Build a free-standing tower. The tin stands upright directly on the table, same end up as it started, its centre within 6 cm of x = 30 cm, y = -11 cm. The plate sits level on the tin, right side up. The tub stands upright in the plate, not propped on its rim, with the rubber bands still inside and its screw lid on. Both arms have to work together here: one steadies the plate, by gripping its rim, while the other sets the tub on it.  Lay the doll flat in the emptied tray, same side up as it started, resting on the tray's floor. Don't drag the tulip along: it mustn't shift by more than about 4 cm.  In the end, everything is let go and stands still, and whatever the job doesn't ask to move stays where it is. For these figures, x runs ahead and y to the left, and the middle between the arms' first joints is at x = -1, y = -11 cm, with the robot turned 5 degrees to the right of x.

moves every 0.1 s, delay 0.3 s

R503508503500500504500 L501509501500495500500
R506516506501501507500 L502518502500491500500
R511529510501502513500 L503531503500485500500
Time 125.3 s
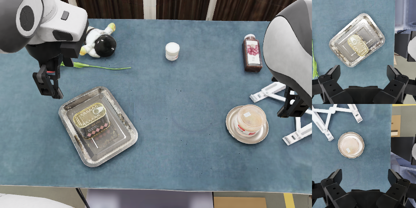C561 R571627324500600501492501400085e561543206 L449628335501600497491497400085e437542219

R514542513501502518500 L504542503500481500500
R513545512500501518500 L505542502499482500500
R514549514500501518500 L506543502499481500500
R513550516500502519500 L506542503499481500500
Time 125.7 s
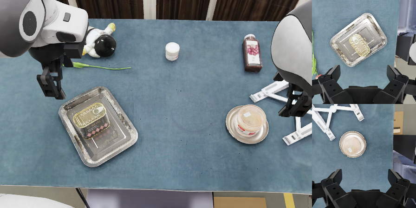C561 R573629325495600503491503400085e562542207 L450631336500600499500499400085e437542220

R511548516500502518500 L506540504499481499500
R512549517500502519500 L506542503499481499500
R513550517500501519500 L506543503499480499500
R513548518500501518500 L505542503499481499500
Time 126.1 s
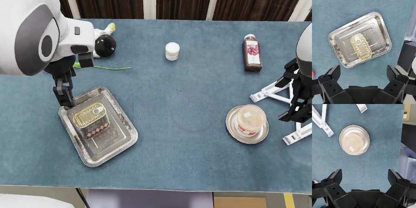C561 R579641329477597506488503401085e566538216 L450642337499600500518500402085e440540224

R516548520500501517500 L506543502499480499500
R518548522500501517500 L506543502499480499500
R519547522499501516500 L506541502499481499500
R518546520498501514500 L505535501499484499500
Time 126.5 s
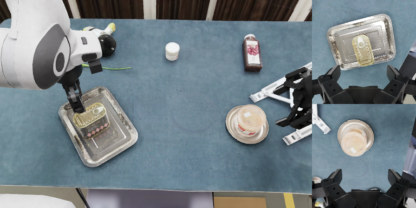C561 R581652331460591509485503401085e572536227 L451651338499600500534500406085e442538230

R516542518498500512500 L504528501499488499500
R513536516498499511500 L503522500499490499500
R510530514499499509500 L503517500499492499500
R509524512499499508500 L503515499499493499500
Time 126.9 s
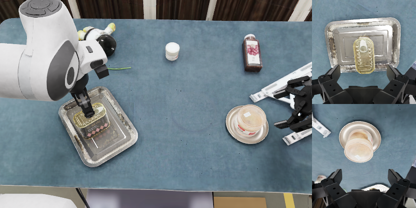C561 R586664335443581513481503402085e575535249 L453662339499600501551501414085e444536239

R507518509500500506500 L503512498499495498500
R507514507500500505500 L503510498500497498500
R507512505501500505500 L503508498
R506512505501500506500 L502507498
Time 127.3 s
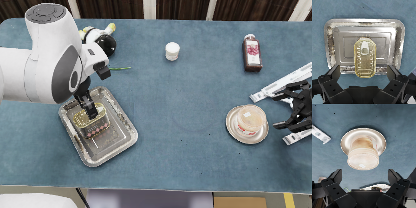C561 R589672339437576513481501402085e576538265 L453666339499600500557501418085e445535243

R507513505501500506500 L502507497
R507515505500500506500 L502507497
R506515505500500505500 L502506497
R505513504500500504500 L501505498
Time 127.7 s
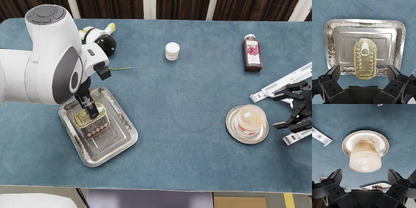C561 R590674340434574513481501402085e576540271 L453666340499600501558501418085e445535244

R503511504 L500503500
R502508503
R501506503
R501505503
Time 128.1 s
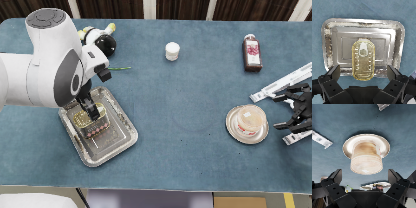C561 R591676340432572513481500402085e577542275 L454668339500600500559500419085e445535245

R501505503
R502506502
R502505501
R501504501
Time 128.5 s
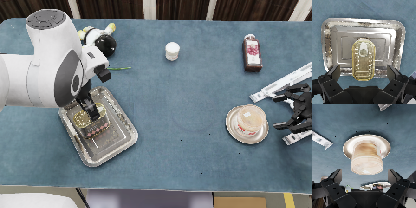C561 R591676341431571514481500402085e577542276 L453668339500600500559500419085e445535246

R499502501
hold
R498498500
R499497500
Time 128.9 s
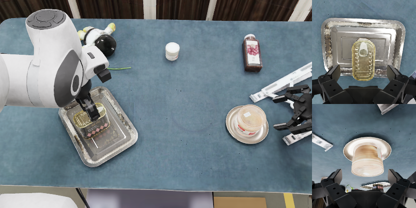C561 R592678341430570514481500402085e577543278 L453668339500600500559500419085e445535246

R500497500
R500497500
R500497499
R500497499
R499498499
R499498499
R495505499 L500509499
R492513498 L499518498499499500500
R488522498 L499531498
R486531495 L499542498
R486539494 L499545497
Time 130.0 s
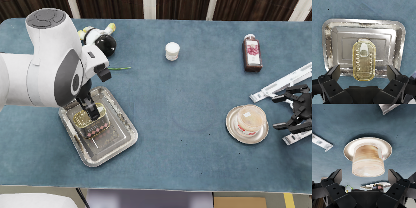C561 R591678341430570514481500402085e577544279 L453668339500600500559500419085e445534247

R487543493 L500543497
R488539493498499498500 L500535498
R489533494498499498500 L500527499
R490524496 L500517499
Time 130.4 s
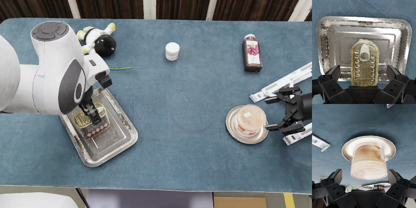C561 R587683342429569515480501402085e577545282 L453677339501600500559500419085e445534256

R491518498 L500509500
R492513499 L500503501
R491511499
R490511498 L499500502501500502460
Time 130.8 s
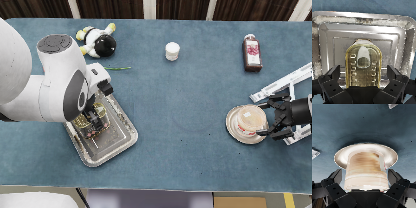C561 R583690341429569514481500402085e576548287 L453685338502600499560498420085e444535266

R489511497 L499500501501500502460
R488511497500500497500 L499500501501499502460
R487510497500500497500 L500500500500500501460
R487509497500499497500 L500501499500500501460
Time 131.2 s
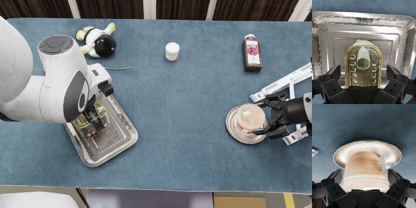C561 R580691342429569514481500402085e576548288 L453685339501600499559499420076e444535267

R500500500500500500500 L500500500500500500460
R500500500 L500500500500500500460
R502500500 L500500500500500500460
hold
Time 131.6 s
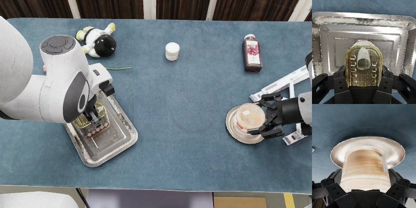C561 R577692343429569514480500402085e575548288 L453685339500600500559500420051e444535267

hold
R500501500 L500490500
R499502500500500499500 L500480500
R498504500 L506467499
R496505500499499498500 L512455499
R495506500 L527458499
R495507500499499497500 L542466497
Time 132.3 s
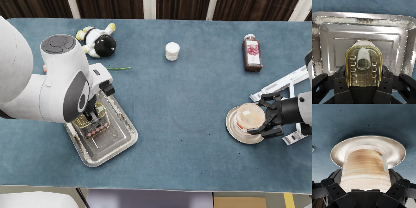C561 R577691343429569515480500402085e575548288 L453685339500600499559499420051e445535265

R495508500499499497500 L553477494
R496508499499499497500 L558487491
R497508499499500497500 L557492491500499497490
R498508499499500497500 L556493493499499497490
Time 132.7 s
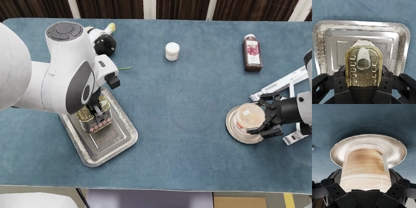C561 R577691343429569514480500402085e575548288 L459677339498600500559501419051e446534257

R498508498499500497500 L544494496499499497490
R498508498499499497500 L545496497499498497490
R497507497 L547498497498498496490
R497506497 L553500496498498496490
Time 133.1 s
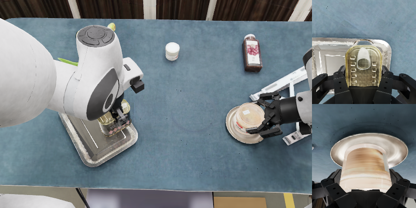C561 R576692344429569515480500402085e574548288 L474675337497600502558503419051e448534255

R498504498 L546500497498499496490
R500503498 L548502497498499497490
R500503498 L549503497498499497490
R500502499 L552503498499499497490
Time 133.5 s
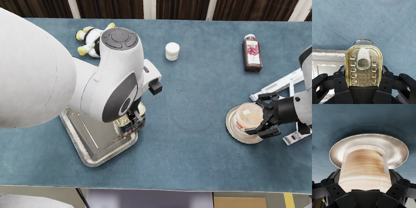C561 R576693343430570514481500402085e574549288 L485675335497600502558503419051e450534257

R500502499 L541502499
R500502499499500500460 L541504500
R500502499499500500460 L540505501
R500502499499500500460 L533508501
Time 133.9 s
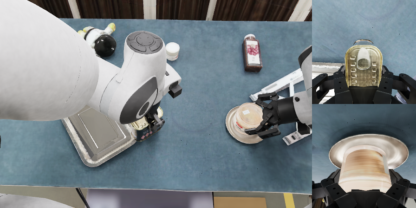C561 R576693343430571514481500402085e573549288 L498677333499600501559501419051e452535262

R500502499499500500460 L528511501
R500502499499500500460 L518513501
R500502499499500500460 L510514502
R500492498 L506512503
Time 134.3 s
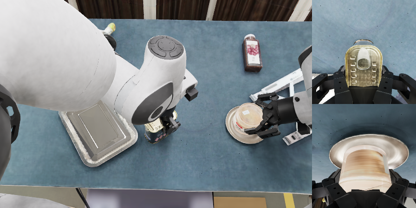C561 R576693343430571514481500402082e573549288 L507679332499600501559501419051e453536267

R500483498 L503509504
R500470497 L502506505
R500457495 L502504505
R499443493 L502502505
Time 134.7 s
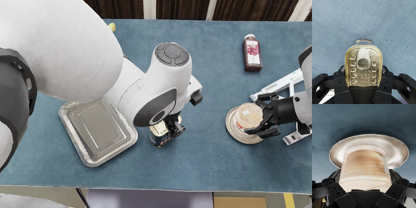C561 R576693343430571514481500402082e573548288 L511684331500600500559500419051e454538275

R498432491 L502502505
R497428489 L502502505
R495428481503501501490 L502502504
R493432474503501501490 L502502504
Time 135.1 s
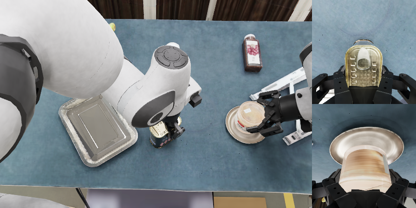C561 R576688343431571511482498402082e574546283 L511686331500600500559500419051e455538278

R492436469502501502490 L502502503
R492449473 L501502503
R492459470 L501502502
R494469468 L501502502
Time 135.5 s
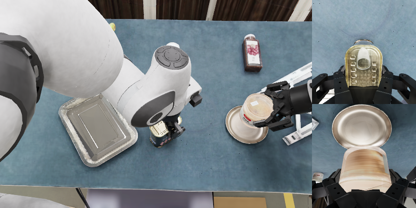C561 R576672340431572512481498402082e574538267 L511686332500600501559500419051e455538278

R496475466 L501502501
R497478469 L501502500
R498479473 L501502499
R499480480 L500502498
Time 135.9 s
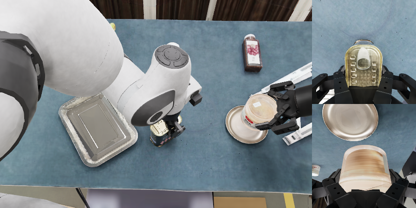C561 R573664333431571512481498402082e574535252 L511686333500600501559500419051e455539278

R500482483 L500502498
R501484485 L500502498
R501486485 L500502498
R501487484 L500502498
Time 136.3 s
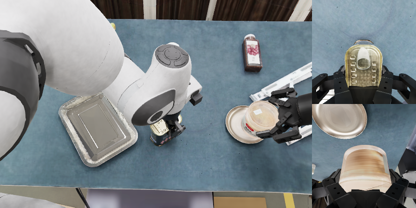C561 R571662327430570512481498402082e574534244 L511686333501600501559500419051e455539278

R501487484 L500502498
R501487485 L500502498
R501486488 L500502498
R502486491 L500502498
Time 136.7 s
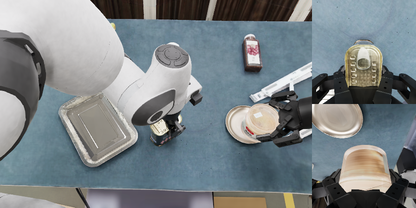C561 R571662324430570512481498402082e574534240 L511686333501600501559500419051e455539278

R502487493 L500502498
R503487494 L500502498
R503488494 L500502498
R503488494 L500502498
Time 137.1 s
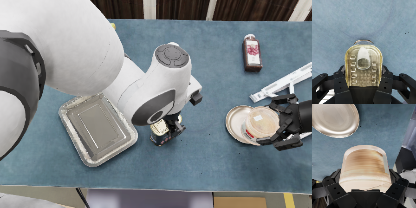C561 R570661322430570512481498402082e574535238 L511686333501600501559500419051e455539278

R502488496 L500502498
R500488498503500500490 L500502498
R499490499 L500502498
R499494500 L500502498
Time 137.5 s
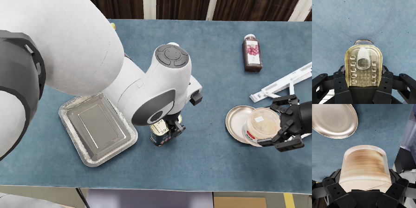C561 R571661321431571512481497402082e574535236 L511686333501600501559500419051e455539278

R499497500 L500502498
L500502498
R501502500 L500502498
R501503501 L500502498
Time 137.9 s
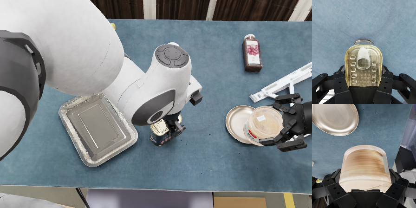C561 R571658321431571514480500402082e574535231 L511686333501600501559500419051e455539278

R501503501 L500502498
R501503501 L500502498
R501503501 L500502498
R501503501 L500502498
R501503501 L500502498
R501503501 L500502498
R501502502 L500502498
R501501502 L500502498
R501500503 L500502498
R501499503 L500502498
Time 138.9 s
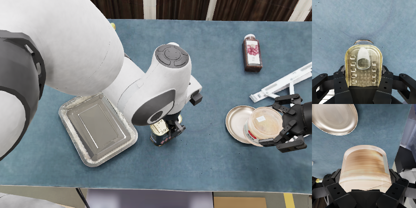C561 R571658320430571514481500402082e574535231 L511686333501600501559500419051e455539278

R500499503 L500502498
R500499502 L500502498
L500502498
L500502498
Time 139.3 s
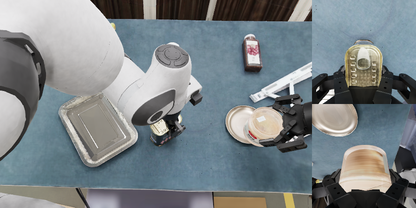C561 R571658321431571513481499402082e574535232 L511686333501600501559500419051e455539278

L500502498
L500502498
L500502498499500500534
L500501498499500500534
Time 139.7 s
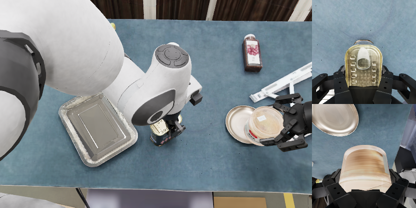C561 R571658321431571513481500402082e574535232 L511686333501600501559500419051e455539278

L500501498499500500534
L500500498499500500527
L500489500500500500514
L500477502
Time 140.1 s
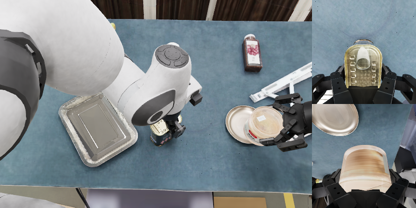C561 R571658321431571513481500402082e574535232 L511686333500600500559500419064e455539279

L501462502
L501449501
L510443504500498499500
L520442507498494497500
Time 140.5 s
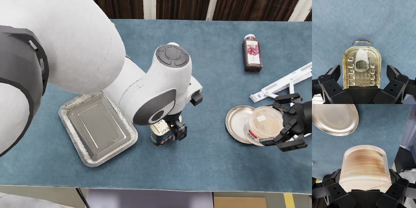C561 R571658321431571513481500402082e574535232 L512687333501600499559499420085e455539280

L531457510496491495500
L539474511494489493500
L542488510493488492500
L545503509491489492500
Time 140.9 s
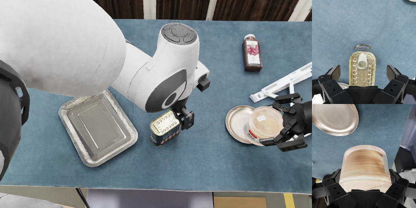C561 R571658321431571513481500402082e574535232 L516673336503600498563497422085e454537271

L548512509491490493500
L550517511491491493500
L539513509493493494500
L538514512495494495460
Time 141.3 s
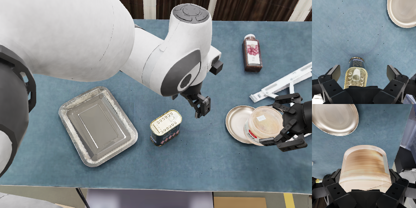C561 R571658321430571513481500402082e574535232 L527669341509600496570491429085e455538275

L537514515496493495460
L540515517496493495460
L533510513498495496460
L535511514497494496467
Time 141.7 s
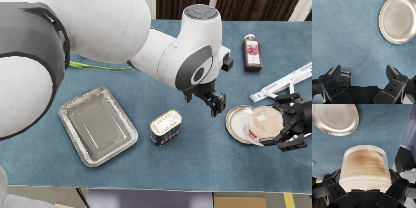C561 R571658321430571513481500402082e574535232 L539675343515598489575481437076e458543288

L535511515497493496477
L536510516497493496491
L530506513498495496500
L527506510499496497500
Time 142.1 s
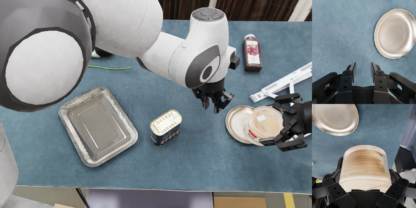C561 R571658321430571513481500402082e574535232 L548680347520597486579475443024e462550298

L522505508499497497500
L520503506500497498500
L518501505500498498500
L514497504
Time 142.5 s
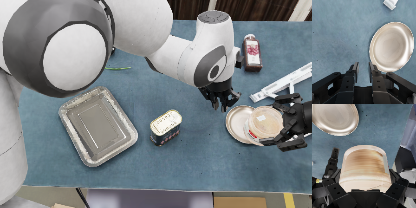C561 R571658321430571513481500402082e574535232 L556685350524596484581471449020e466556304

L512496503
L510496503
L509496502
L510497501
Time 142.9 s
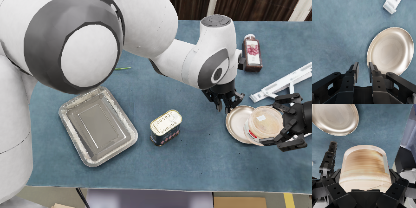C561 R571658321430571513481500402082e574535232 L559689351525595483582469452020e468559307

L510498501
L509496501
L508493502
L506491503
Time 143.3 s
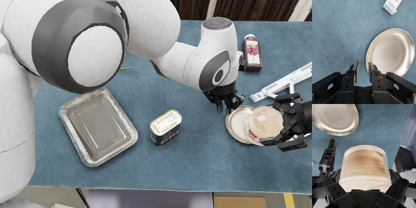C561 R571658321430571513481500402082e574535232 L561691350526595482582469452020e469561308

L505489504
L505489503
L505489503
L504490502
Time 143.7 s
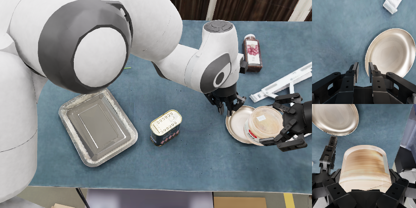C561 R571658321430571513481500402082e574535232 L562693350526595482582469452020e470562309

L502491500
L500493499
L498495498
L497496498
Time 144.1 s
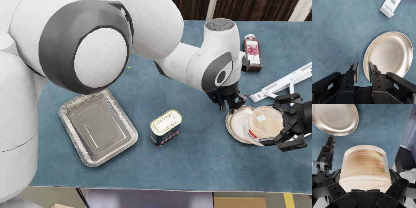C561 R571658321430571513481500402082e574535232 L563691351526595483582469452020e470562309

L496498497
L496500496
L496501496
L496501496
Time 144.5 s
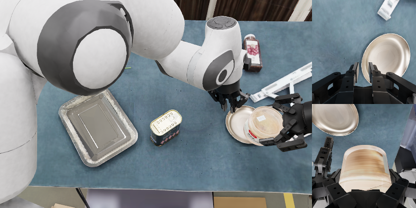C561 R571658321430571513481500402082e574535232 L564690352527595484582469451020e470561308

L497500498
hold
hold
hold
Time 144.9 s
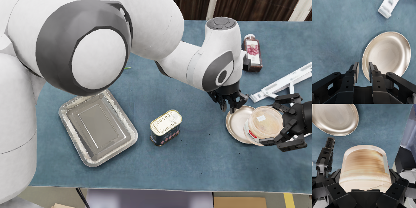C561 R571658321430571513481500402082e574535232 L563690351526595484582469451020e470561308

hold
hold
hold
hold
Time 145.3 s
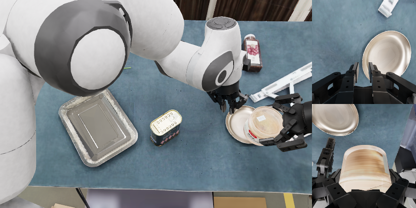C561 R571658321430571513481500402082e574535232 L563690351526595484582469451020e470560307

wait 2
L504507498
L507513497
L508516497
L510518498
L511519500
L511519502
L510518504
L510517506
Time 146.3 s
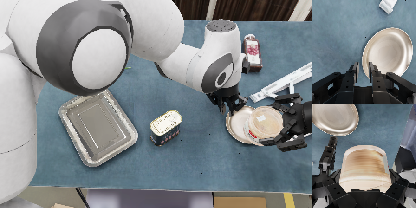C561 R571658321430571513481500402082e574535232 L563692349525595483582469451020e470561308

L509514507
L509512508
L509510508
L509508509
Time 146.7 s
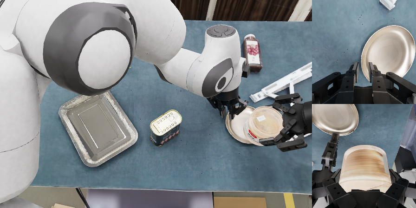C561 R571658321430571513481500402082e574535232 L563694348526595482582469451020e471562309

L509508509
L509508509
L508508507502499499480
L506506505501500499480
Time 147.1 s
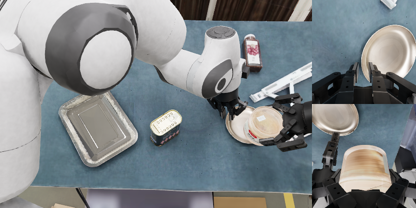C561 R571658321430571513481500402082e574535232 L564695348526595482582469451020e472563309

L504504502500500499481
L500500500500500500491
L500500500500500500491
L500500500500500500491
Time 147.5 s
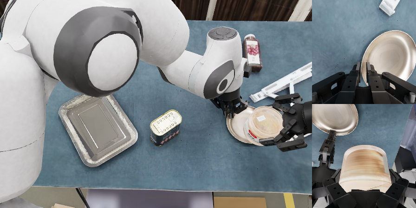C561 R571658321430571513481500402082e574535232 L566696350527595484582469451009e473564310

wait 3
L498500499
L498500499
L496493500500500500514
L494486501500500500511
L494479503500500501511
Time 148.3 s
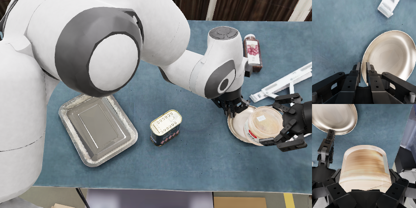C561 R571658321430571513481500402082e574535232 L567696350527595485581469451009e473565310

L494472505
L494474503
L493478501
L493484498
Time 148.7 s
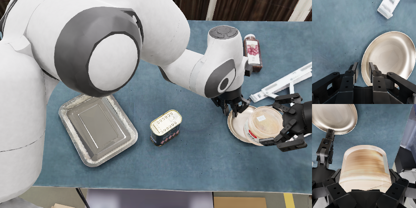C561 R571658321430571513481500402082e574535232 L567695351527595485581469451021e473564310

L493489496
L493492495
L493492495
L494492496
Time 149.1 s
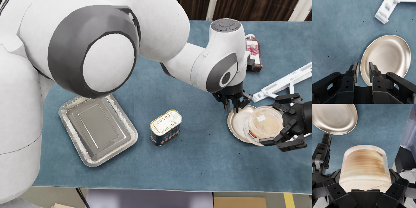C561 R571658321430571513481500402082e574535232 L567691352527595486582470451020e472563308

L495492496
L497494496
L498497495
L500500496
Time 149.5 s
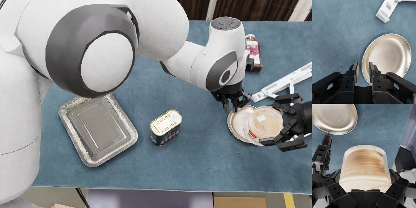C561 R571658321430571513481500402082e574535232 L566690352526595485582470451020e472562308

L501501497
L502501499
L502501501
L502501502
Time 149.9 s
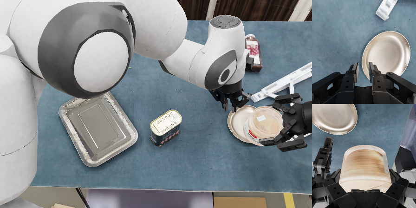C561 R571658321430571513481500402082e574535232 L565689351525596485582470451020e471560307

L502501502
L502501502
L502501502
L502501502
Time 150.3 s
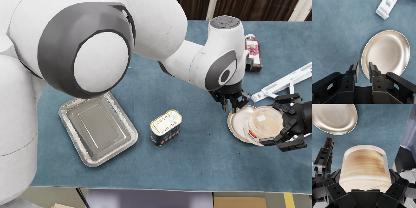C561 R571658321430571513481500402082e574535232 L565689351526595484582470452020e471560307

L502501502
L502501501
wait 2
L502508500
L504515499
L505518499
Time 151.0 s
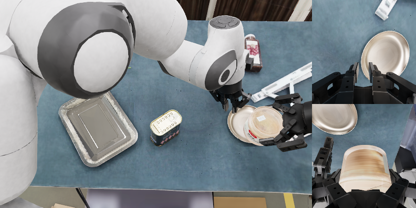C561 R571658321430571513481500402082e574535232 L565689351526595485582470451020e471560307

L505520498
L505518499
L505515500
L506513502
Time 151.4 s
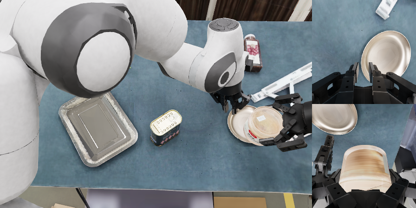C561 R571658321430571513481500402082e574535232 L565691350527595484582469451020e471562308

L506512503
L505509503
L505507504
L504505504
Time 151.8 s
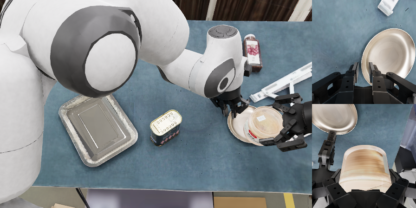C561 R571658321430571513481500402082e574535232 L566695349527595484582469452020e473564309

L503503504
L503503504
L503503504
L503503503500501501479
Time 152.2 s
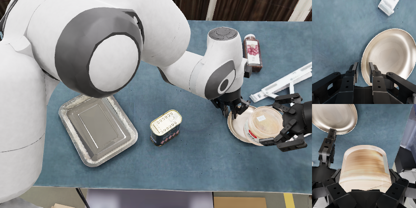C561 R571658321430571513481500402082e574535232 L566696349527595484582469452020e474565309

L502503502500500501479
L501502501499500501481
L498503499499500501491
L497503498499500501491
L497503498499500501491
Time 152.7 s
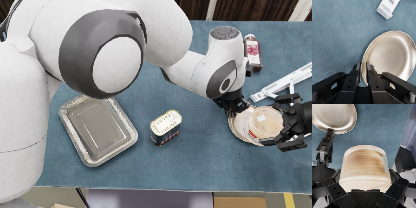C561 R571658321430571513481500402082e574535232 L568696350527595485582469451009e474565310

L497498498496500496491
L498493498494500491491
L498486498490500485491
L499480498488500480491
L499475497488500478491
L499473497488500477493
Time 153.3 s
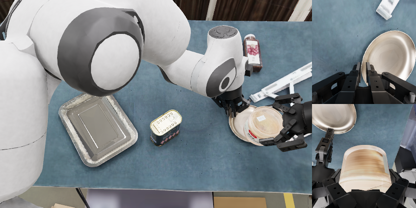C561 R571658321430571513481500402082e574535232 L568696350528594483581467452009e474566310

L500472495488499477493
L501472494488499477494
L502473494489499479500
L503474494490499480500
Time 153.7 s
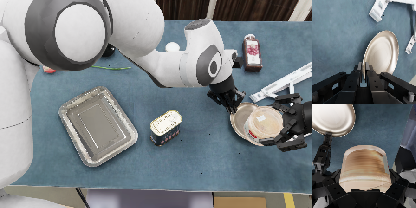C561 R571658321430571513481500402082e574535232 L567691351547583470571444458005e460569319

L504479494494499486500
L505484494497499491496
L505487493499500495496
L505487493499500497496
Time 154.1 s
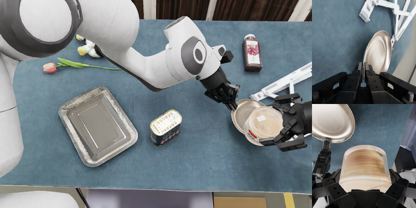C561 R571658321430571513481500402082e574535232 L567686351561569462560428465004e449574325

L504486494500500497496
L503487496
L501489497
L497493498
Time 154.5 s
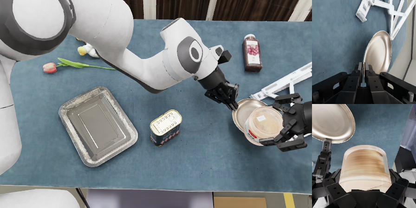C561 R571658321430571513481500402082e574535232 L568685350564566460557424467004e446576326

L495496499
L494499499
L495500499
L498500499
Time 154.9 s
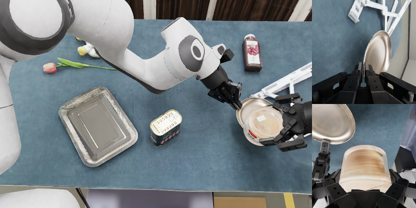C561 R571658321430571513481500402082e574535232 L569682350566563460554423468004e446576326

hold
hold
hold
L502501501
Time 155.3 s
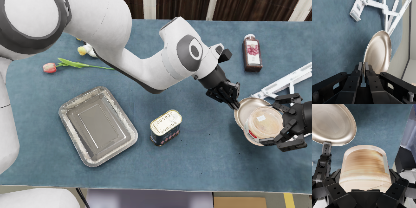C561 R571658321430571513481500402082e574535232 L568682349566564460555423467004e445575325

L502501501
L502501501
L502501500
L502501500
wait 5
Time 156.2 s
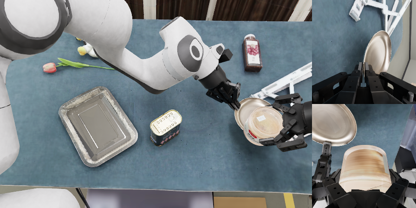C561 R571658321430571513481500402082e574535232 L568682349566564461555423467004e445574325

L491497501500502500496
L483492501500505500496
L470486500500508500496
L458479499500512500496
L455478499500512501496
L450477498501513501496
L449478495502514502496
L447479492502516502496
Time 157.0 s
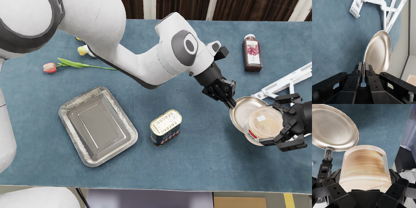C561 R571658321430571513481500402082e574535232 L562679350564563456552422465004e443572324

L457486491502513503496
L455488492502514503496
L452489491502516503496
L447488491502519503496
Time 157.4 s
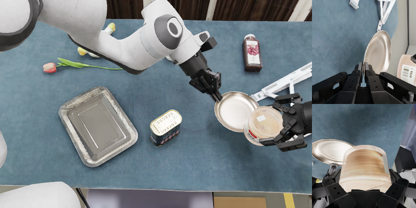C561 R571658321430571513481500402082e574535232 L550672351560562449547422460004e437566320

L455491494502515503496
L453492497502516503496
L450493498502519502496
L448494498502520502496
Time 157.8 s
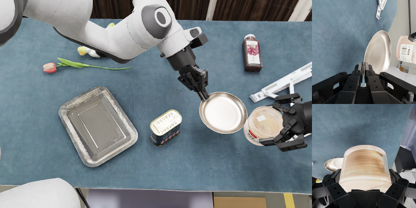C561 R571658321430571513481500402082e574535232 L539668349553562442542422454004e434563317

L444497500502520503496
L441499501502519503496
L445501500502518503496
L447503500502517503496
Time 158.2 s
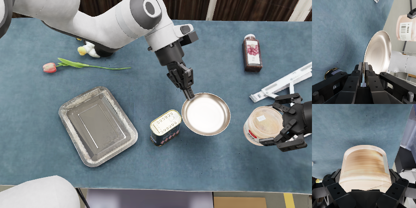C561 R571658321430571513481500402082e574535232 L529666348545562436535422449004e432561315

L452504500502515503496
L459504500502513503496
L466507501502510504496
L472510501502508504496
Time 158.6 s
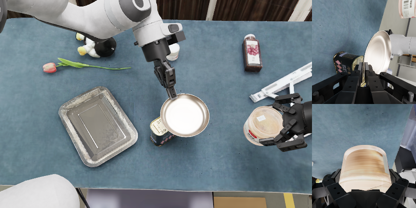C561 R571658321430571513481500402082e574535232 L516665348535563430527422443004e430561314

L477513501501507504496
L481514500501506504496
L484514500501505503496
L487514499500505503496
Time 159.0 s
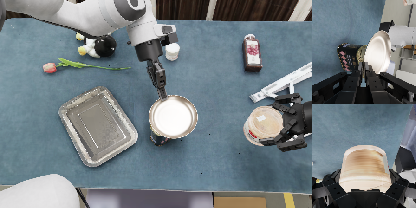C561 R571658321430571513481500402082e574535232 L509667349530563429522423441004e429561314

L488515499500505503496
L489516499500504503496
L490517500500504503496
L490517501501504502496
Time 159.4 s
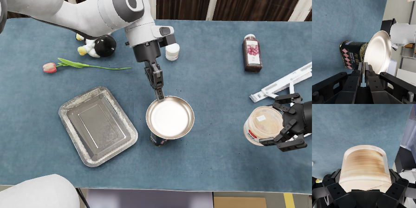C561 R571658321430571513481500402082e574535232 L507669349529564429522423440004e429561315

L490517502501504502496
L490515502501504502496
L490513502501504502496
L490511502501504502496
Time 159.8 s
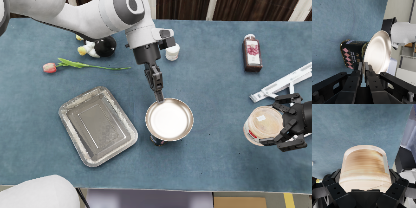C561 R571658321430571513481500402082e574535232 L507671348528563428522423441004e429562315

L491510503502504503496
L491509503502504503496
L491509503502503503496
L492508502501502502496
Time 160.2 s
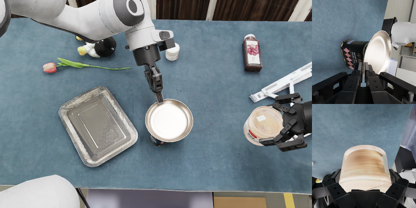C561 R571658321430571513481500402082e574535232 L507672348528563428522422441004e429562316

L495506502
L497503502
L498502502
L498501502
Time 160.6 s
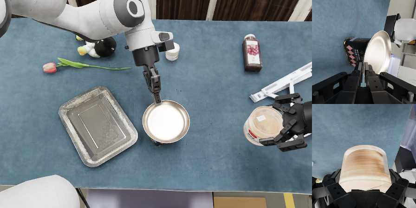C561 R571658321430571513481500402082e574535232 L505673348525565428521424439004e429563316

L498501501
L498501501
hold
hold
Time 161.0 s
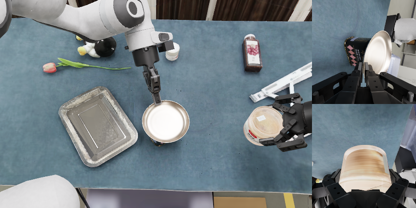C561 R571658321430571513481500402082e574535232 L505674349525564428521424439004e429563317

R490500501
R481500503
R467500505
R456500507
R455500506
R454499506
R454499506
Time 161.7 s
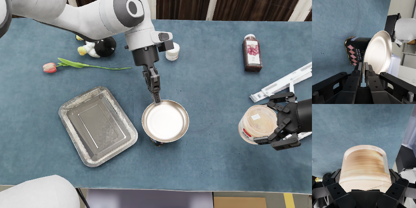C561 R566658322430570514481501402082e574535231 L504674349525565428521424439004e429564317

R453499507
R464499505
R463500505
R462500506
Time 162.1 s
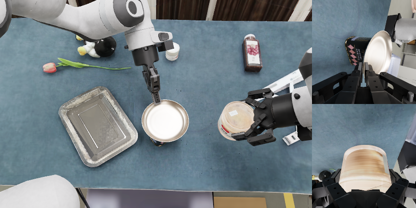C561 R552658325430570514482501402082e573535230 L504674349525565428522424439004e428564317

R456500507
R464500505
R463501505
R461502507
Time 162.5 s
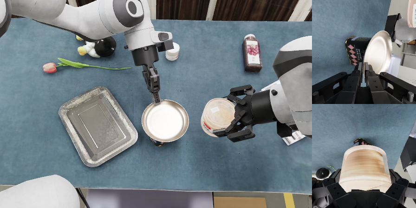C561 R541658327430570514481501402082e573535231 L504674349525565428522424439004e428564317

R457502509
R464504508
R466505509
R469506511
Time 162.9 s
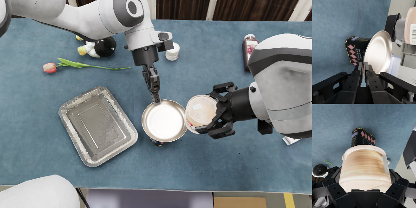C561 R531657328430570515481501402082e572535232 L504674349525565428522424439004e428564317

R471507513
R473508514497500498490
R476509513497500498490
R482509512497500498490
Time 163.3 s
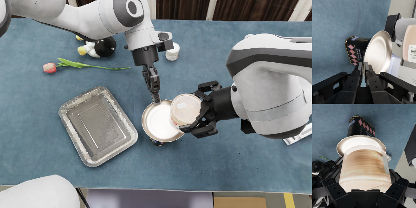C561 R520656329429569515481502402082e572535233 L504674349525565428522424439004e428564317

R484509512497500498490
R485509511
R484508511
R483508511
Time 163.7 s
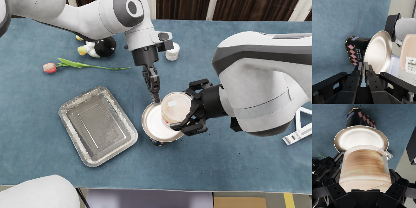C561 R515656330430570515481502402082e570534235 L504674349525565428522424439004e428564317

R483508511
R484509511
R487509510
R490509509
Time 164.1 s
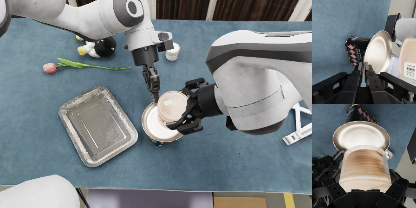C561 R512656331430570515480502402082e570534236 L504674349525565428522424439004e428564317

R492509509
R492508509
R492508509
R492508509
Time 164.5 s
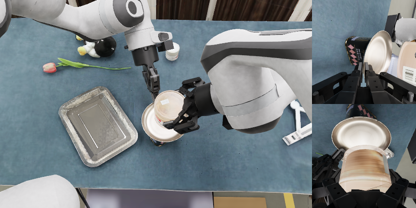C561 R510656331430570515481502402082e569534238 L504674349525565428522424439004e428564317

R493509507
R496509505
R498508502
R500505500
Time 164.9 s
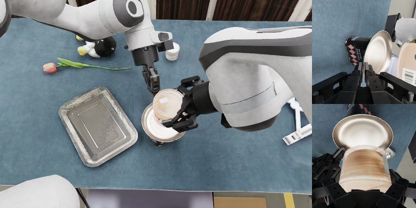C561 R509656332430570515480501402082e568534239 L504674349525565428522424439004e428564317

hold
R501497499
R501496498
R501496498
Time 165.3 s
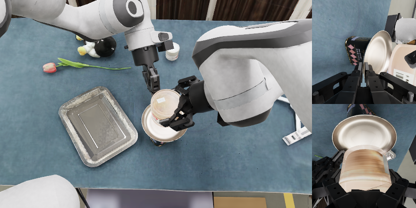C561 R508659334431571513481499402082e566534243 L504674349525565428522424439004e428564317

R501496498
R501496498
R501496498
R501496498
R501496498
R501497498
R502499497
R502500496
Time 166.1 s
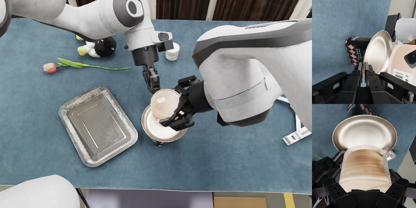C561 R508658334431571513481499402082e566534244 L504674349525565428522424439004e428564317

R502501496
R502501498
hold
hold
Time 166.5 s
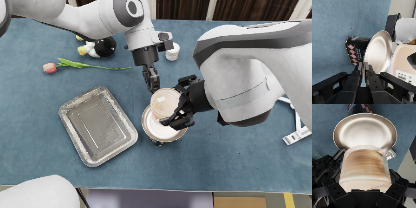C561 R508658334431571514481500402082e566534243 L504674349525565428522424439004e428564317

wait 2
R500507501
R500515502
R500522502
R500528503
R500528504
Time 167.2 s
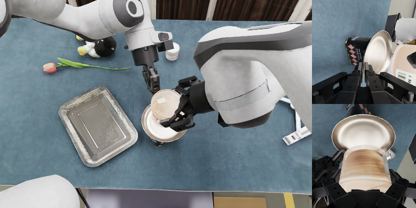C561 R508658333431571514480500402082e566534242 L504674349525565428522424439004e428564317

R500528505
R499526506
R498522508
R497520509
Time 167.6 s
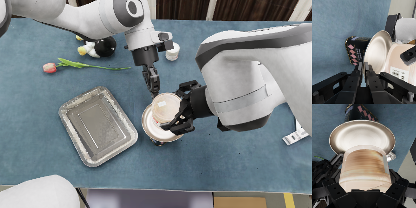C561 R508662332430570515479500402082e565534245 L504674349525565428522424439004e428564317

R497519510
R497520510
R497520510
R497518510
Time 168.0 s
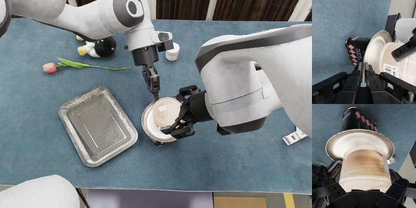C561 R509665331430570514480500402082e564534248 L504674349525565428522424439004e428564317

R496515511
R496513511500499499514
R496511511
R496511510
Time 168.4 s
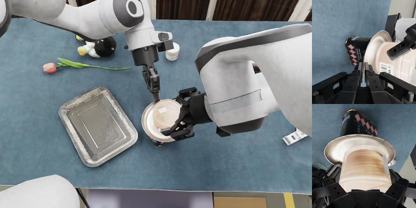C561 R509668331430570514480500402082e563534250 L504674349525565428522424439004e428564317

R497511509
R497512507
R498512504
R500510501
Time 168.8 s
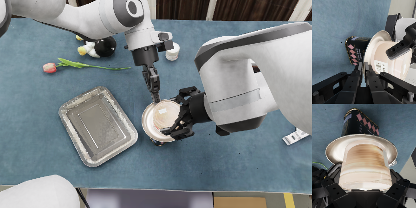C561 R509668332430570515480501402085e562534252 L504674349525565428522424439004e428564317

R501507500
R501502499
R502502497
R502502496
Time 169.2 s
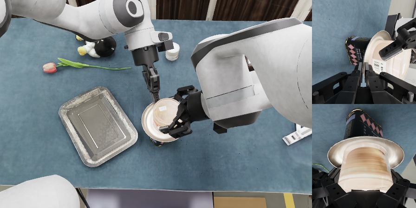C561 R508670334431571514481500402085e561535255 L504674349525565428522424439004e428564317

R502502496
R502502496
R502502496
R502502496
R502502496
R502502496
R502502496
R502501496
R501501496
R501501496
R501501496
R501501496
R501501496
R505501496
R508501495
R511501495
R514501494
R516500494
R518500493
R522499492
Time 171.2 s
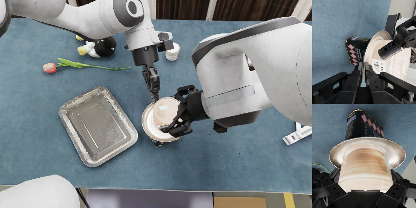C561 R508670335430570514480500402085e561535256 L504674349525565428522424439004e428564317

R525497491
R533491490
R538485489
R541473488 L500501499500501500516
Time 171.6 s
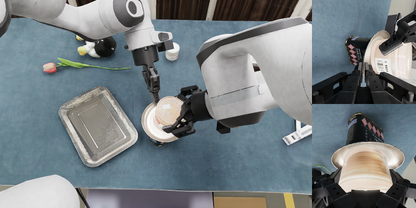C561 R510670335430570515479500402085e561535256 L504674349525565428522424439004e428564317

R537458489 L500501499500501500516
R526454492502500504500 L500501499500501500516
R519453492502501504500 L504497498499499498505
R516457491502501503500 L506495499
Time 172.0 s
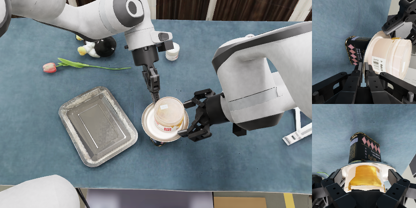C561 R521673332433573512481499402085e564535254 L504674349525565428522424439004e428564317

R510466491 L503489504
R506474492 L501483510
R502480493 L498479516499499498540
R500484493 L495476519499500498540
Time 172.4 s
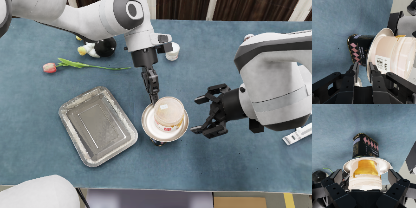C561 R529664332431572513481499402085e569534244 L503676349523565428522424438020e428564318

R500485494 L487479525502504498540
R500484495 L480483530505508497540
R501484497 L473489535509512497539
R500485499 L468492538511515497527
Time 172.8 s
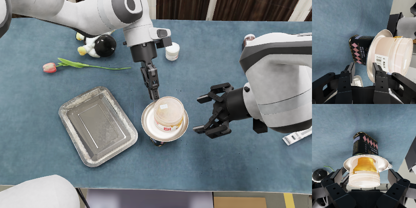C561 R530662331431571514480500402085e570534240 L503673352524566429522425438033e428564318

R500488500 L470494535511515497514
R499493500 L470494535511516497500
R499498500 L470495536511517497500
L474495531509516498500
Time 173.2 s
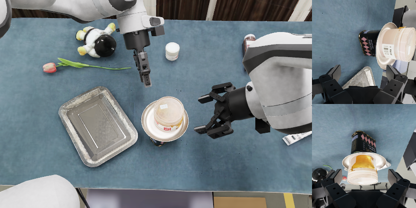C561 R531659330431571513480499402085e571534236 L495671363519572433514431429084e428565318

R500503501 L474495533511517498500
R500503502 L473496534512519497500
R500503502 L480497527510516497500
R501503502 L479498530511516497500
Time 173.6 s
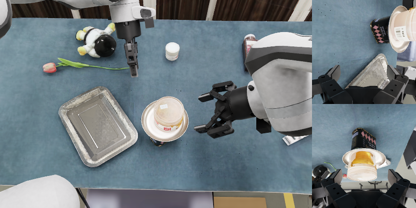C561 R530657329430570514480500402085e571535233 L486671373513579440502440420085e427565318

R501503502 L476499533512516497500
R501503502 L477498530511515498500
R501503502 L474498533511515498500
R500503502 L472498535512516497500
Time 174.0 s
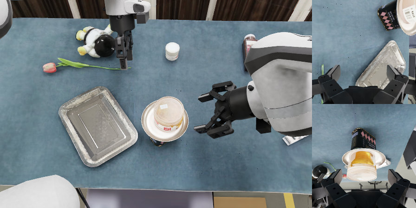C561 R530657329430570514480500402085e571535233 L479671382506585448488449415085e427565318

R500503502 L473497534511515497500
R500503502 L471498535511515497500
R500502503 L469499537511515497500
R500501503e494499505 L470500537511515497500
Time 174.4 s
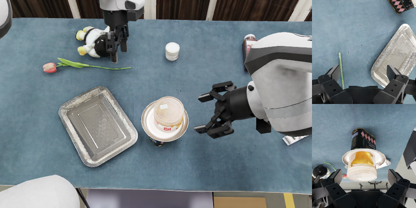C561 R530657329430570514480500402085e571535233 L472673391501591458475460412085e427565318

R500500504e494499504 L470501539511515497500
R500499504 L470502540511515497500
R499498503 L469502541511515497500
R498498501 L478501531508511498500
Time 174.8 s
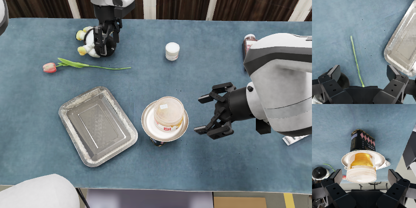C561 R530658329431571513480500402085e571534234 L463673402499595469462471412085e425566318

R498498500 L477501531508511498500
R498498500 L476502534509512498500
L472502538510513498500
L476501533508511498500
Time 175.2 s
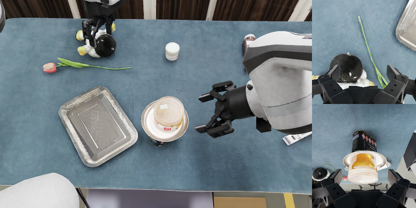C561 R531658330432572514481500402085e570534234 L455675412498598479451481415085e422568319

L477501530507510498500
L480500528506509499500
L482500527506509499500
L485499524505508499500
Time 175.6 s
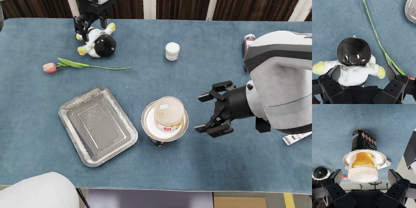C561 R530658330431571514480499402085e570534234 L448676420498599488442490419085e420570320

L487499521505507499500
L490498516504505499500
L491497514503505500500
L491497513503505500500
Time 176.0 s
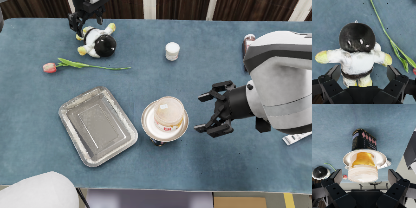C561 R530658330431571514480500402085e569534234 L443678427499600494437495423085e418573321

L491496514503505500500
L491496514503505500500
L491497514503505500500
L492497512503505500500
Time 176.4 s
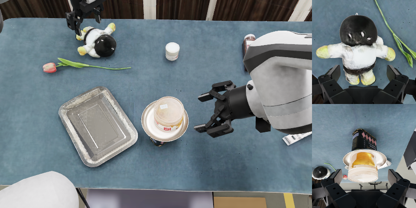C561 R530658330431571514480500402085e569534234 L441678429500600496434497425085e417574322

L494497510502504500500
L495496508502503500500
L496495507
L497495506
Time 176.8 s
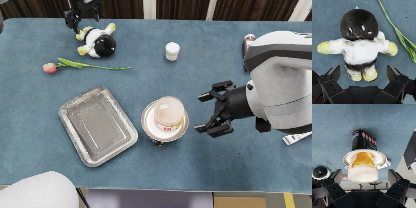C561 R530658330431571514480500402085e569534234 L440679432500600498432499426085e417575322

L497495505
L497495505
L498497503
L499498502
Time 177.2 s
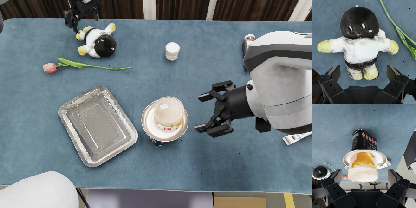C561 R530658330431571514480500402085e569534234 L439679432500600499432500427085e416576322

hold
hold
hold
hold
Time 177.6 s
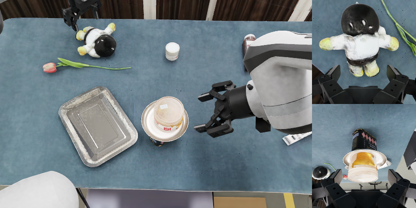C561 R530658330431571514480500402085e569534234 L438678434500600500431500428085e416576322

L501509500
L501518501
L502526502500501500500
L502531504
L502531505
L502529505
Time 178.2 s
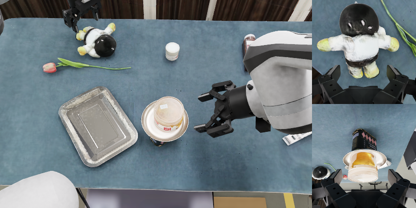C561 R530658330431571514480500402085e569534234 L438680433500600500430500428085e416577323

L501525505
L500523505
L500518504
L500515504
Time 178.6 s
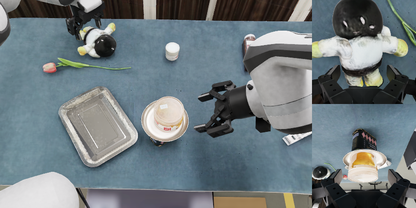C561 R530658330431571514480500402085e569534234 L439689433501600499430500429085e416581325

L500508504
L500503504
L499500504
L499498504
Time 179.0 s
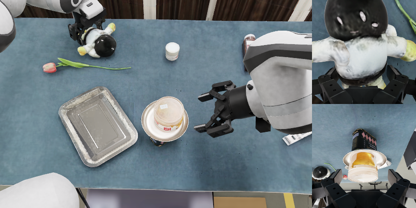C561 R530658330431571514480500402085e569534234 L439696433501600499429500429085e416585327

L499498503
hold
L500499500500499500460
L500500499499499500460
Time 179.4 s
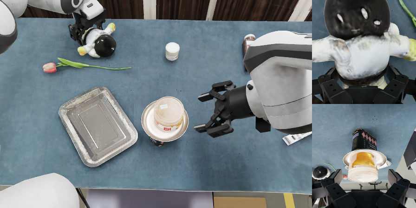C561 R530658330431571514480500402085e569534234 L439696434501600500429500429085e417585327

L500499498499499500460
L500500498499499500460
L500502496499499500460
L500502496499500500460
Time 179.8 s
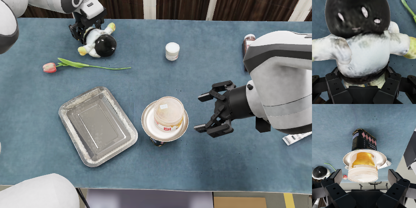C561 R530658330431571514480500402085e569534234 L439695435500600501429501429068e417585327

L501495496499500500460
L501489496
L501479496
L501469496
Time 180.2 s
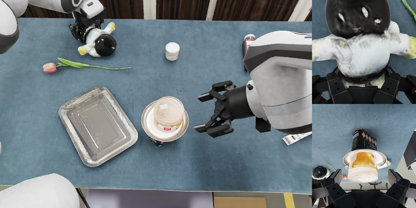C561 R530658330431571514480500402085e569534234 L439695435500600501430501429067e417585327

L501464497
L503463496
L504471496
L505481494499500497490
L505489493499500497490
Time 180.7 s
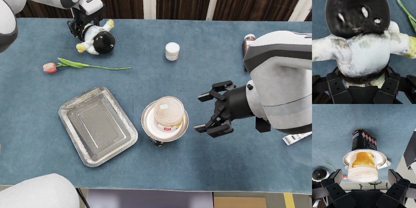C561 R530658330431571514480500402085e569534234 L438691436498600501430499429067e418583326

L506493493499500496490
L506494493499500496490
L505493494499500496490
L504493495
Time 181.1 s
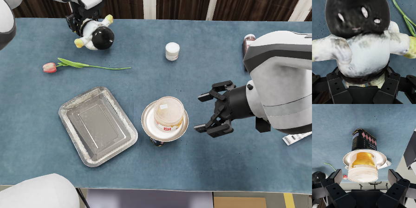C561 R530658330431571514480500402085e569534234 L438686436497600501430499429067e418581326

L502493496
L500495497
L500497498
hold
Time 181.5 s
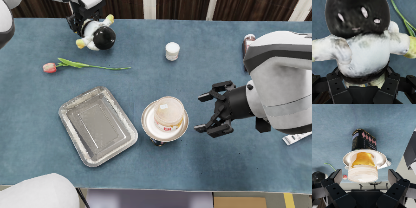C561 R530658330431571514480500402085e569534234 L439686435500600500430500428067e418580325

hold
L501502500
L500502501
L500501502
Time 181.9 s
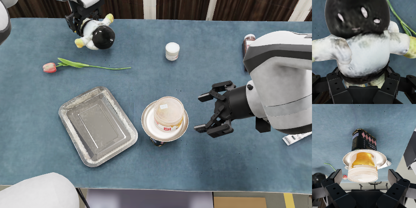C561 R530658330431571514480500402085e569534234 L439684434500600500430500429067e417579324

L500501502
L500501502
L500501502
L500501502
L500501502
L504499493
L508497485500501500490
L514494472500502500490
L519490460500503500490
L518487455
L517485450501502502490
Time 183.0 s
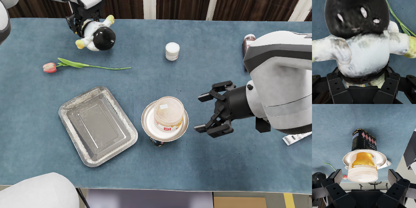C561 R530658330431571514480500402085e569534234 L440685433501600499429500430066e417578324

L516485448501502502490
L516486446
L512489455501500502490
L512489455501501502490
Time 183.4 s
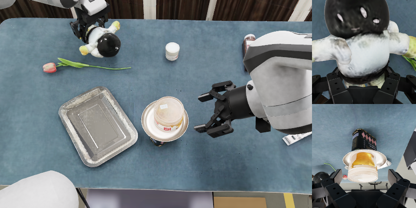C561 R530658330431571514480500402085e569534234 L446683423502600499426501433066e417570319

L512490454
L515489451501501501490
L511491458
L510491456502502501490
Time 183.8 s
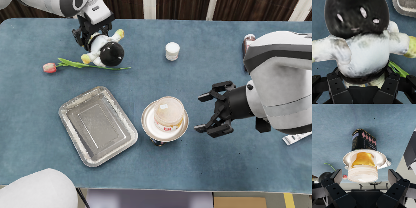C561 R530658330431571514480500402085e569534234 L451680410501600499424500435066e419561311

L509491454502502501490
L511491450502503501490
L507492457501503502490
L505493456502504502490
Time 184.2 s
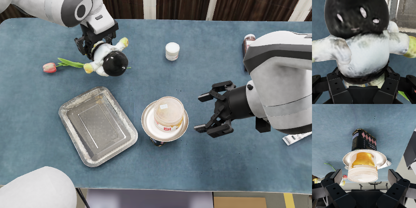C561 R530658330431571514480500402085e569534234 L455678399502600499422500437066e421553304

L504493454502505502490
L504494450502506502490
L501495457502505503490
L495499456502505503490
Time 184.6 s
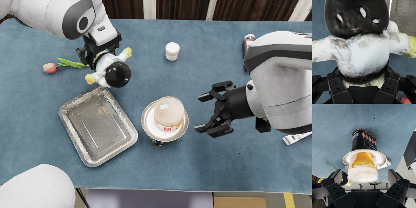C561 R530658330431571514480500402085e569534234 L459677387502600498420501440066e424547297

L491502455502506503490
L488506452502508503490
L487505461503506504490
L483508461503505504490
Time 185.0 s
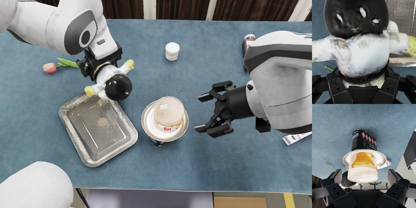C561 R530658330431571514480500402085e569534234 L461676375503600498417502444066e430542288

L480510462503505504490
L477513461502505504490
L477517463502504504490
L480519468502504504490
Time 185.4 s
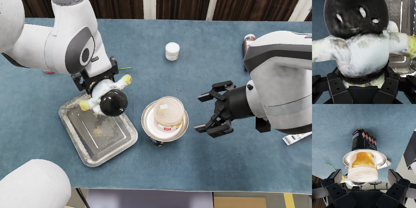C561 R530658330431571514480500402085e569534234 L458679363504600498414502449066e436538281

L486515479502503503490
L491516488502502502490
L494516495502502502490
L497518499
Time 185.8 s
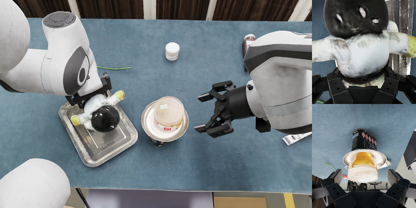C561 R530658330431571514480500402085e570534234 L453684353502600498412501452066e441537277

L503519500
L508519500
L510518501
L509513503
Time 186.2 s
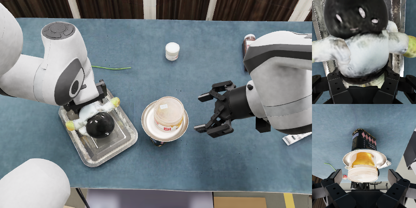C561 R530658330431571514480500402085e570534234 L449688350498600500411498454065e438537278

L508512504
L507511506
L506510506
L507508506
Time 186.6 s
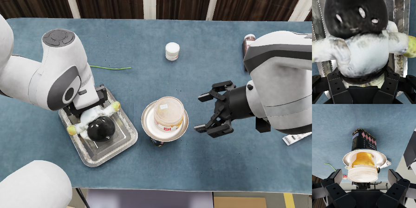C561 R530658330431571514480500402085e570534234 L449692349500600499411499454065e432539283

L507506505
L507505505
L506504505
L506503505
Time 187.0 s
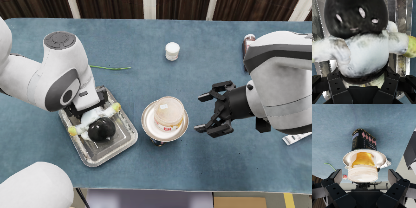C561 R530658330431571514480500402085e570534234 L449694349500600499411499454065e431540285

L505503505
L504502503
L502502502
hold
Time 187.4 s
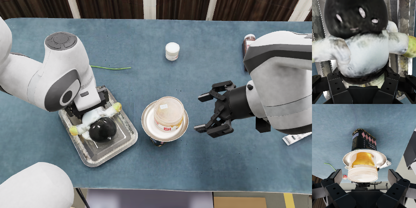C561 R530658330431571514480500402085e570534234 L450694350500600500411500454065e430541286

hold
hold
hold
L500500499500500500519
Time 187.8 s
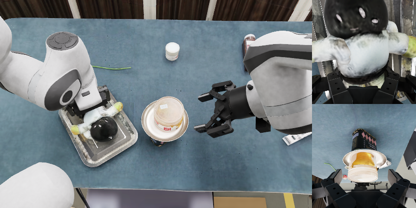C561 R530658330431571514480500402085e570534234 L451695351501600500411500454065e429541287

L500500499500500500519
L500500499500500500519
L500500499500500500514
L500490499
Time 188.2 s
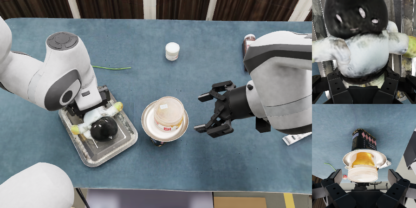C561 R530658330431571514480500402085e570534234 L451695351501600500411501454068e429541287

L499480499
L498464499
L493451497500501503500
L486442493500502506500e603481424
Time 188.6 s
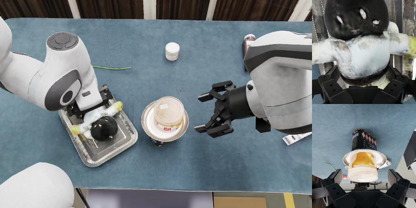C561 R530658330431571514480500402085e570534234 L452695351502600500412502453085e430541287

L483438490500502509500e609488416
L484441490501502509500e596495421
L489446493502502508500
L493463493502501506500
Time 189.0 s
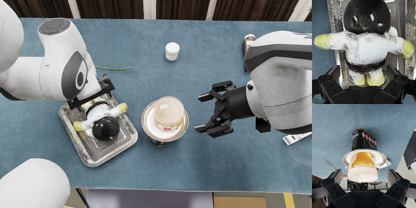C561 R530658330431571514480500402085e570534234 L454685353508600498412506452085e439538277

L495480493
L497493492
L498499492
L499501492
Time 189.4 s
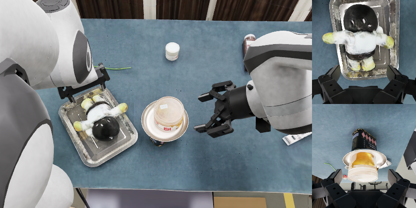C561 R530658330431571514480500402085e570534234 L452671353499600500411500454085e458536261

L500501492
L499501493
L498500494
L497499496
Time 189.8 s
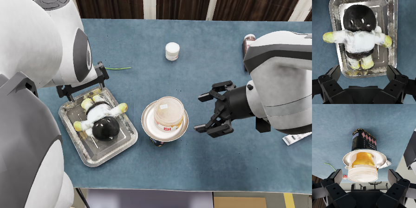C561 R530658330431571514480500402085e570534234 L451670352500600500411500454085e460536259

L497498498
L497497499
L498498500
hold
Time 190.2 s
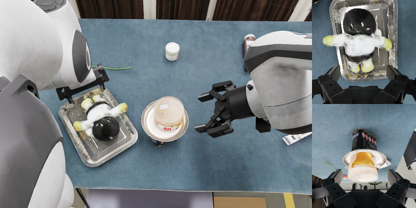C561 R530658330431571514480500402085e570534234 L451671351501600499411501454085e460536258

hold
hold
L501501500
hold
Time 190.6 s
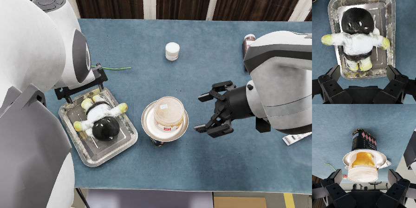C561 R530658330431571514480500402085e570534234 L451670351500600500411500454085e462537257

hold
hold
hold
hold
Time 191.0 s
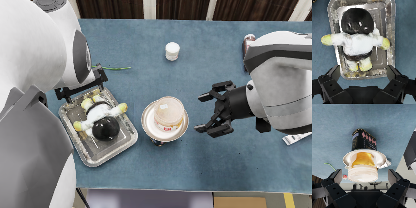C561 R530658330431571514480500402085e570534234 L451670350500600500411500454085e462537257

hold
hold
hold
hold
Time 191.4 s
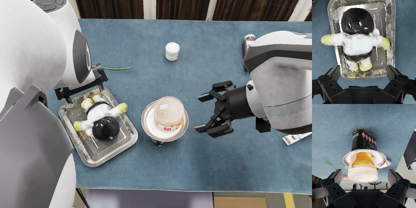C561 R530658330431571514480500402085e570534234 L451670350500600500411500454085e462537257

hold
hold
hold
hold
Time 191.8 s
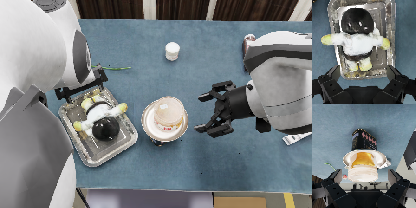C561 R530658330431571514480500402085e570534234 L451670350500600500411500454085e462537257

hold
hold
hold
hold
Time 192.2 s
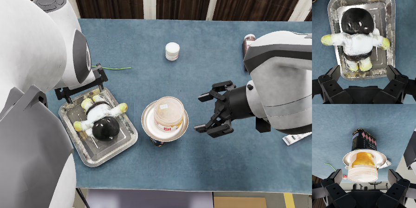C561 R530658330431571514480500402085e570534234 L451670350500600500411500454085e462537257

done
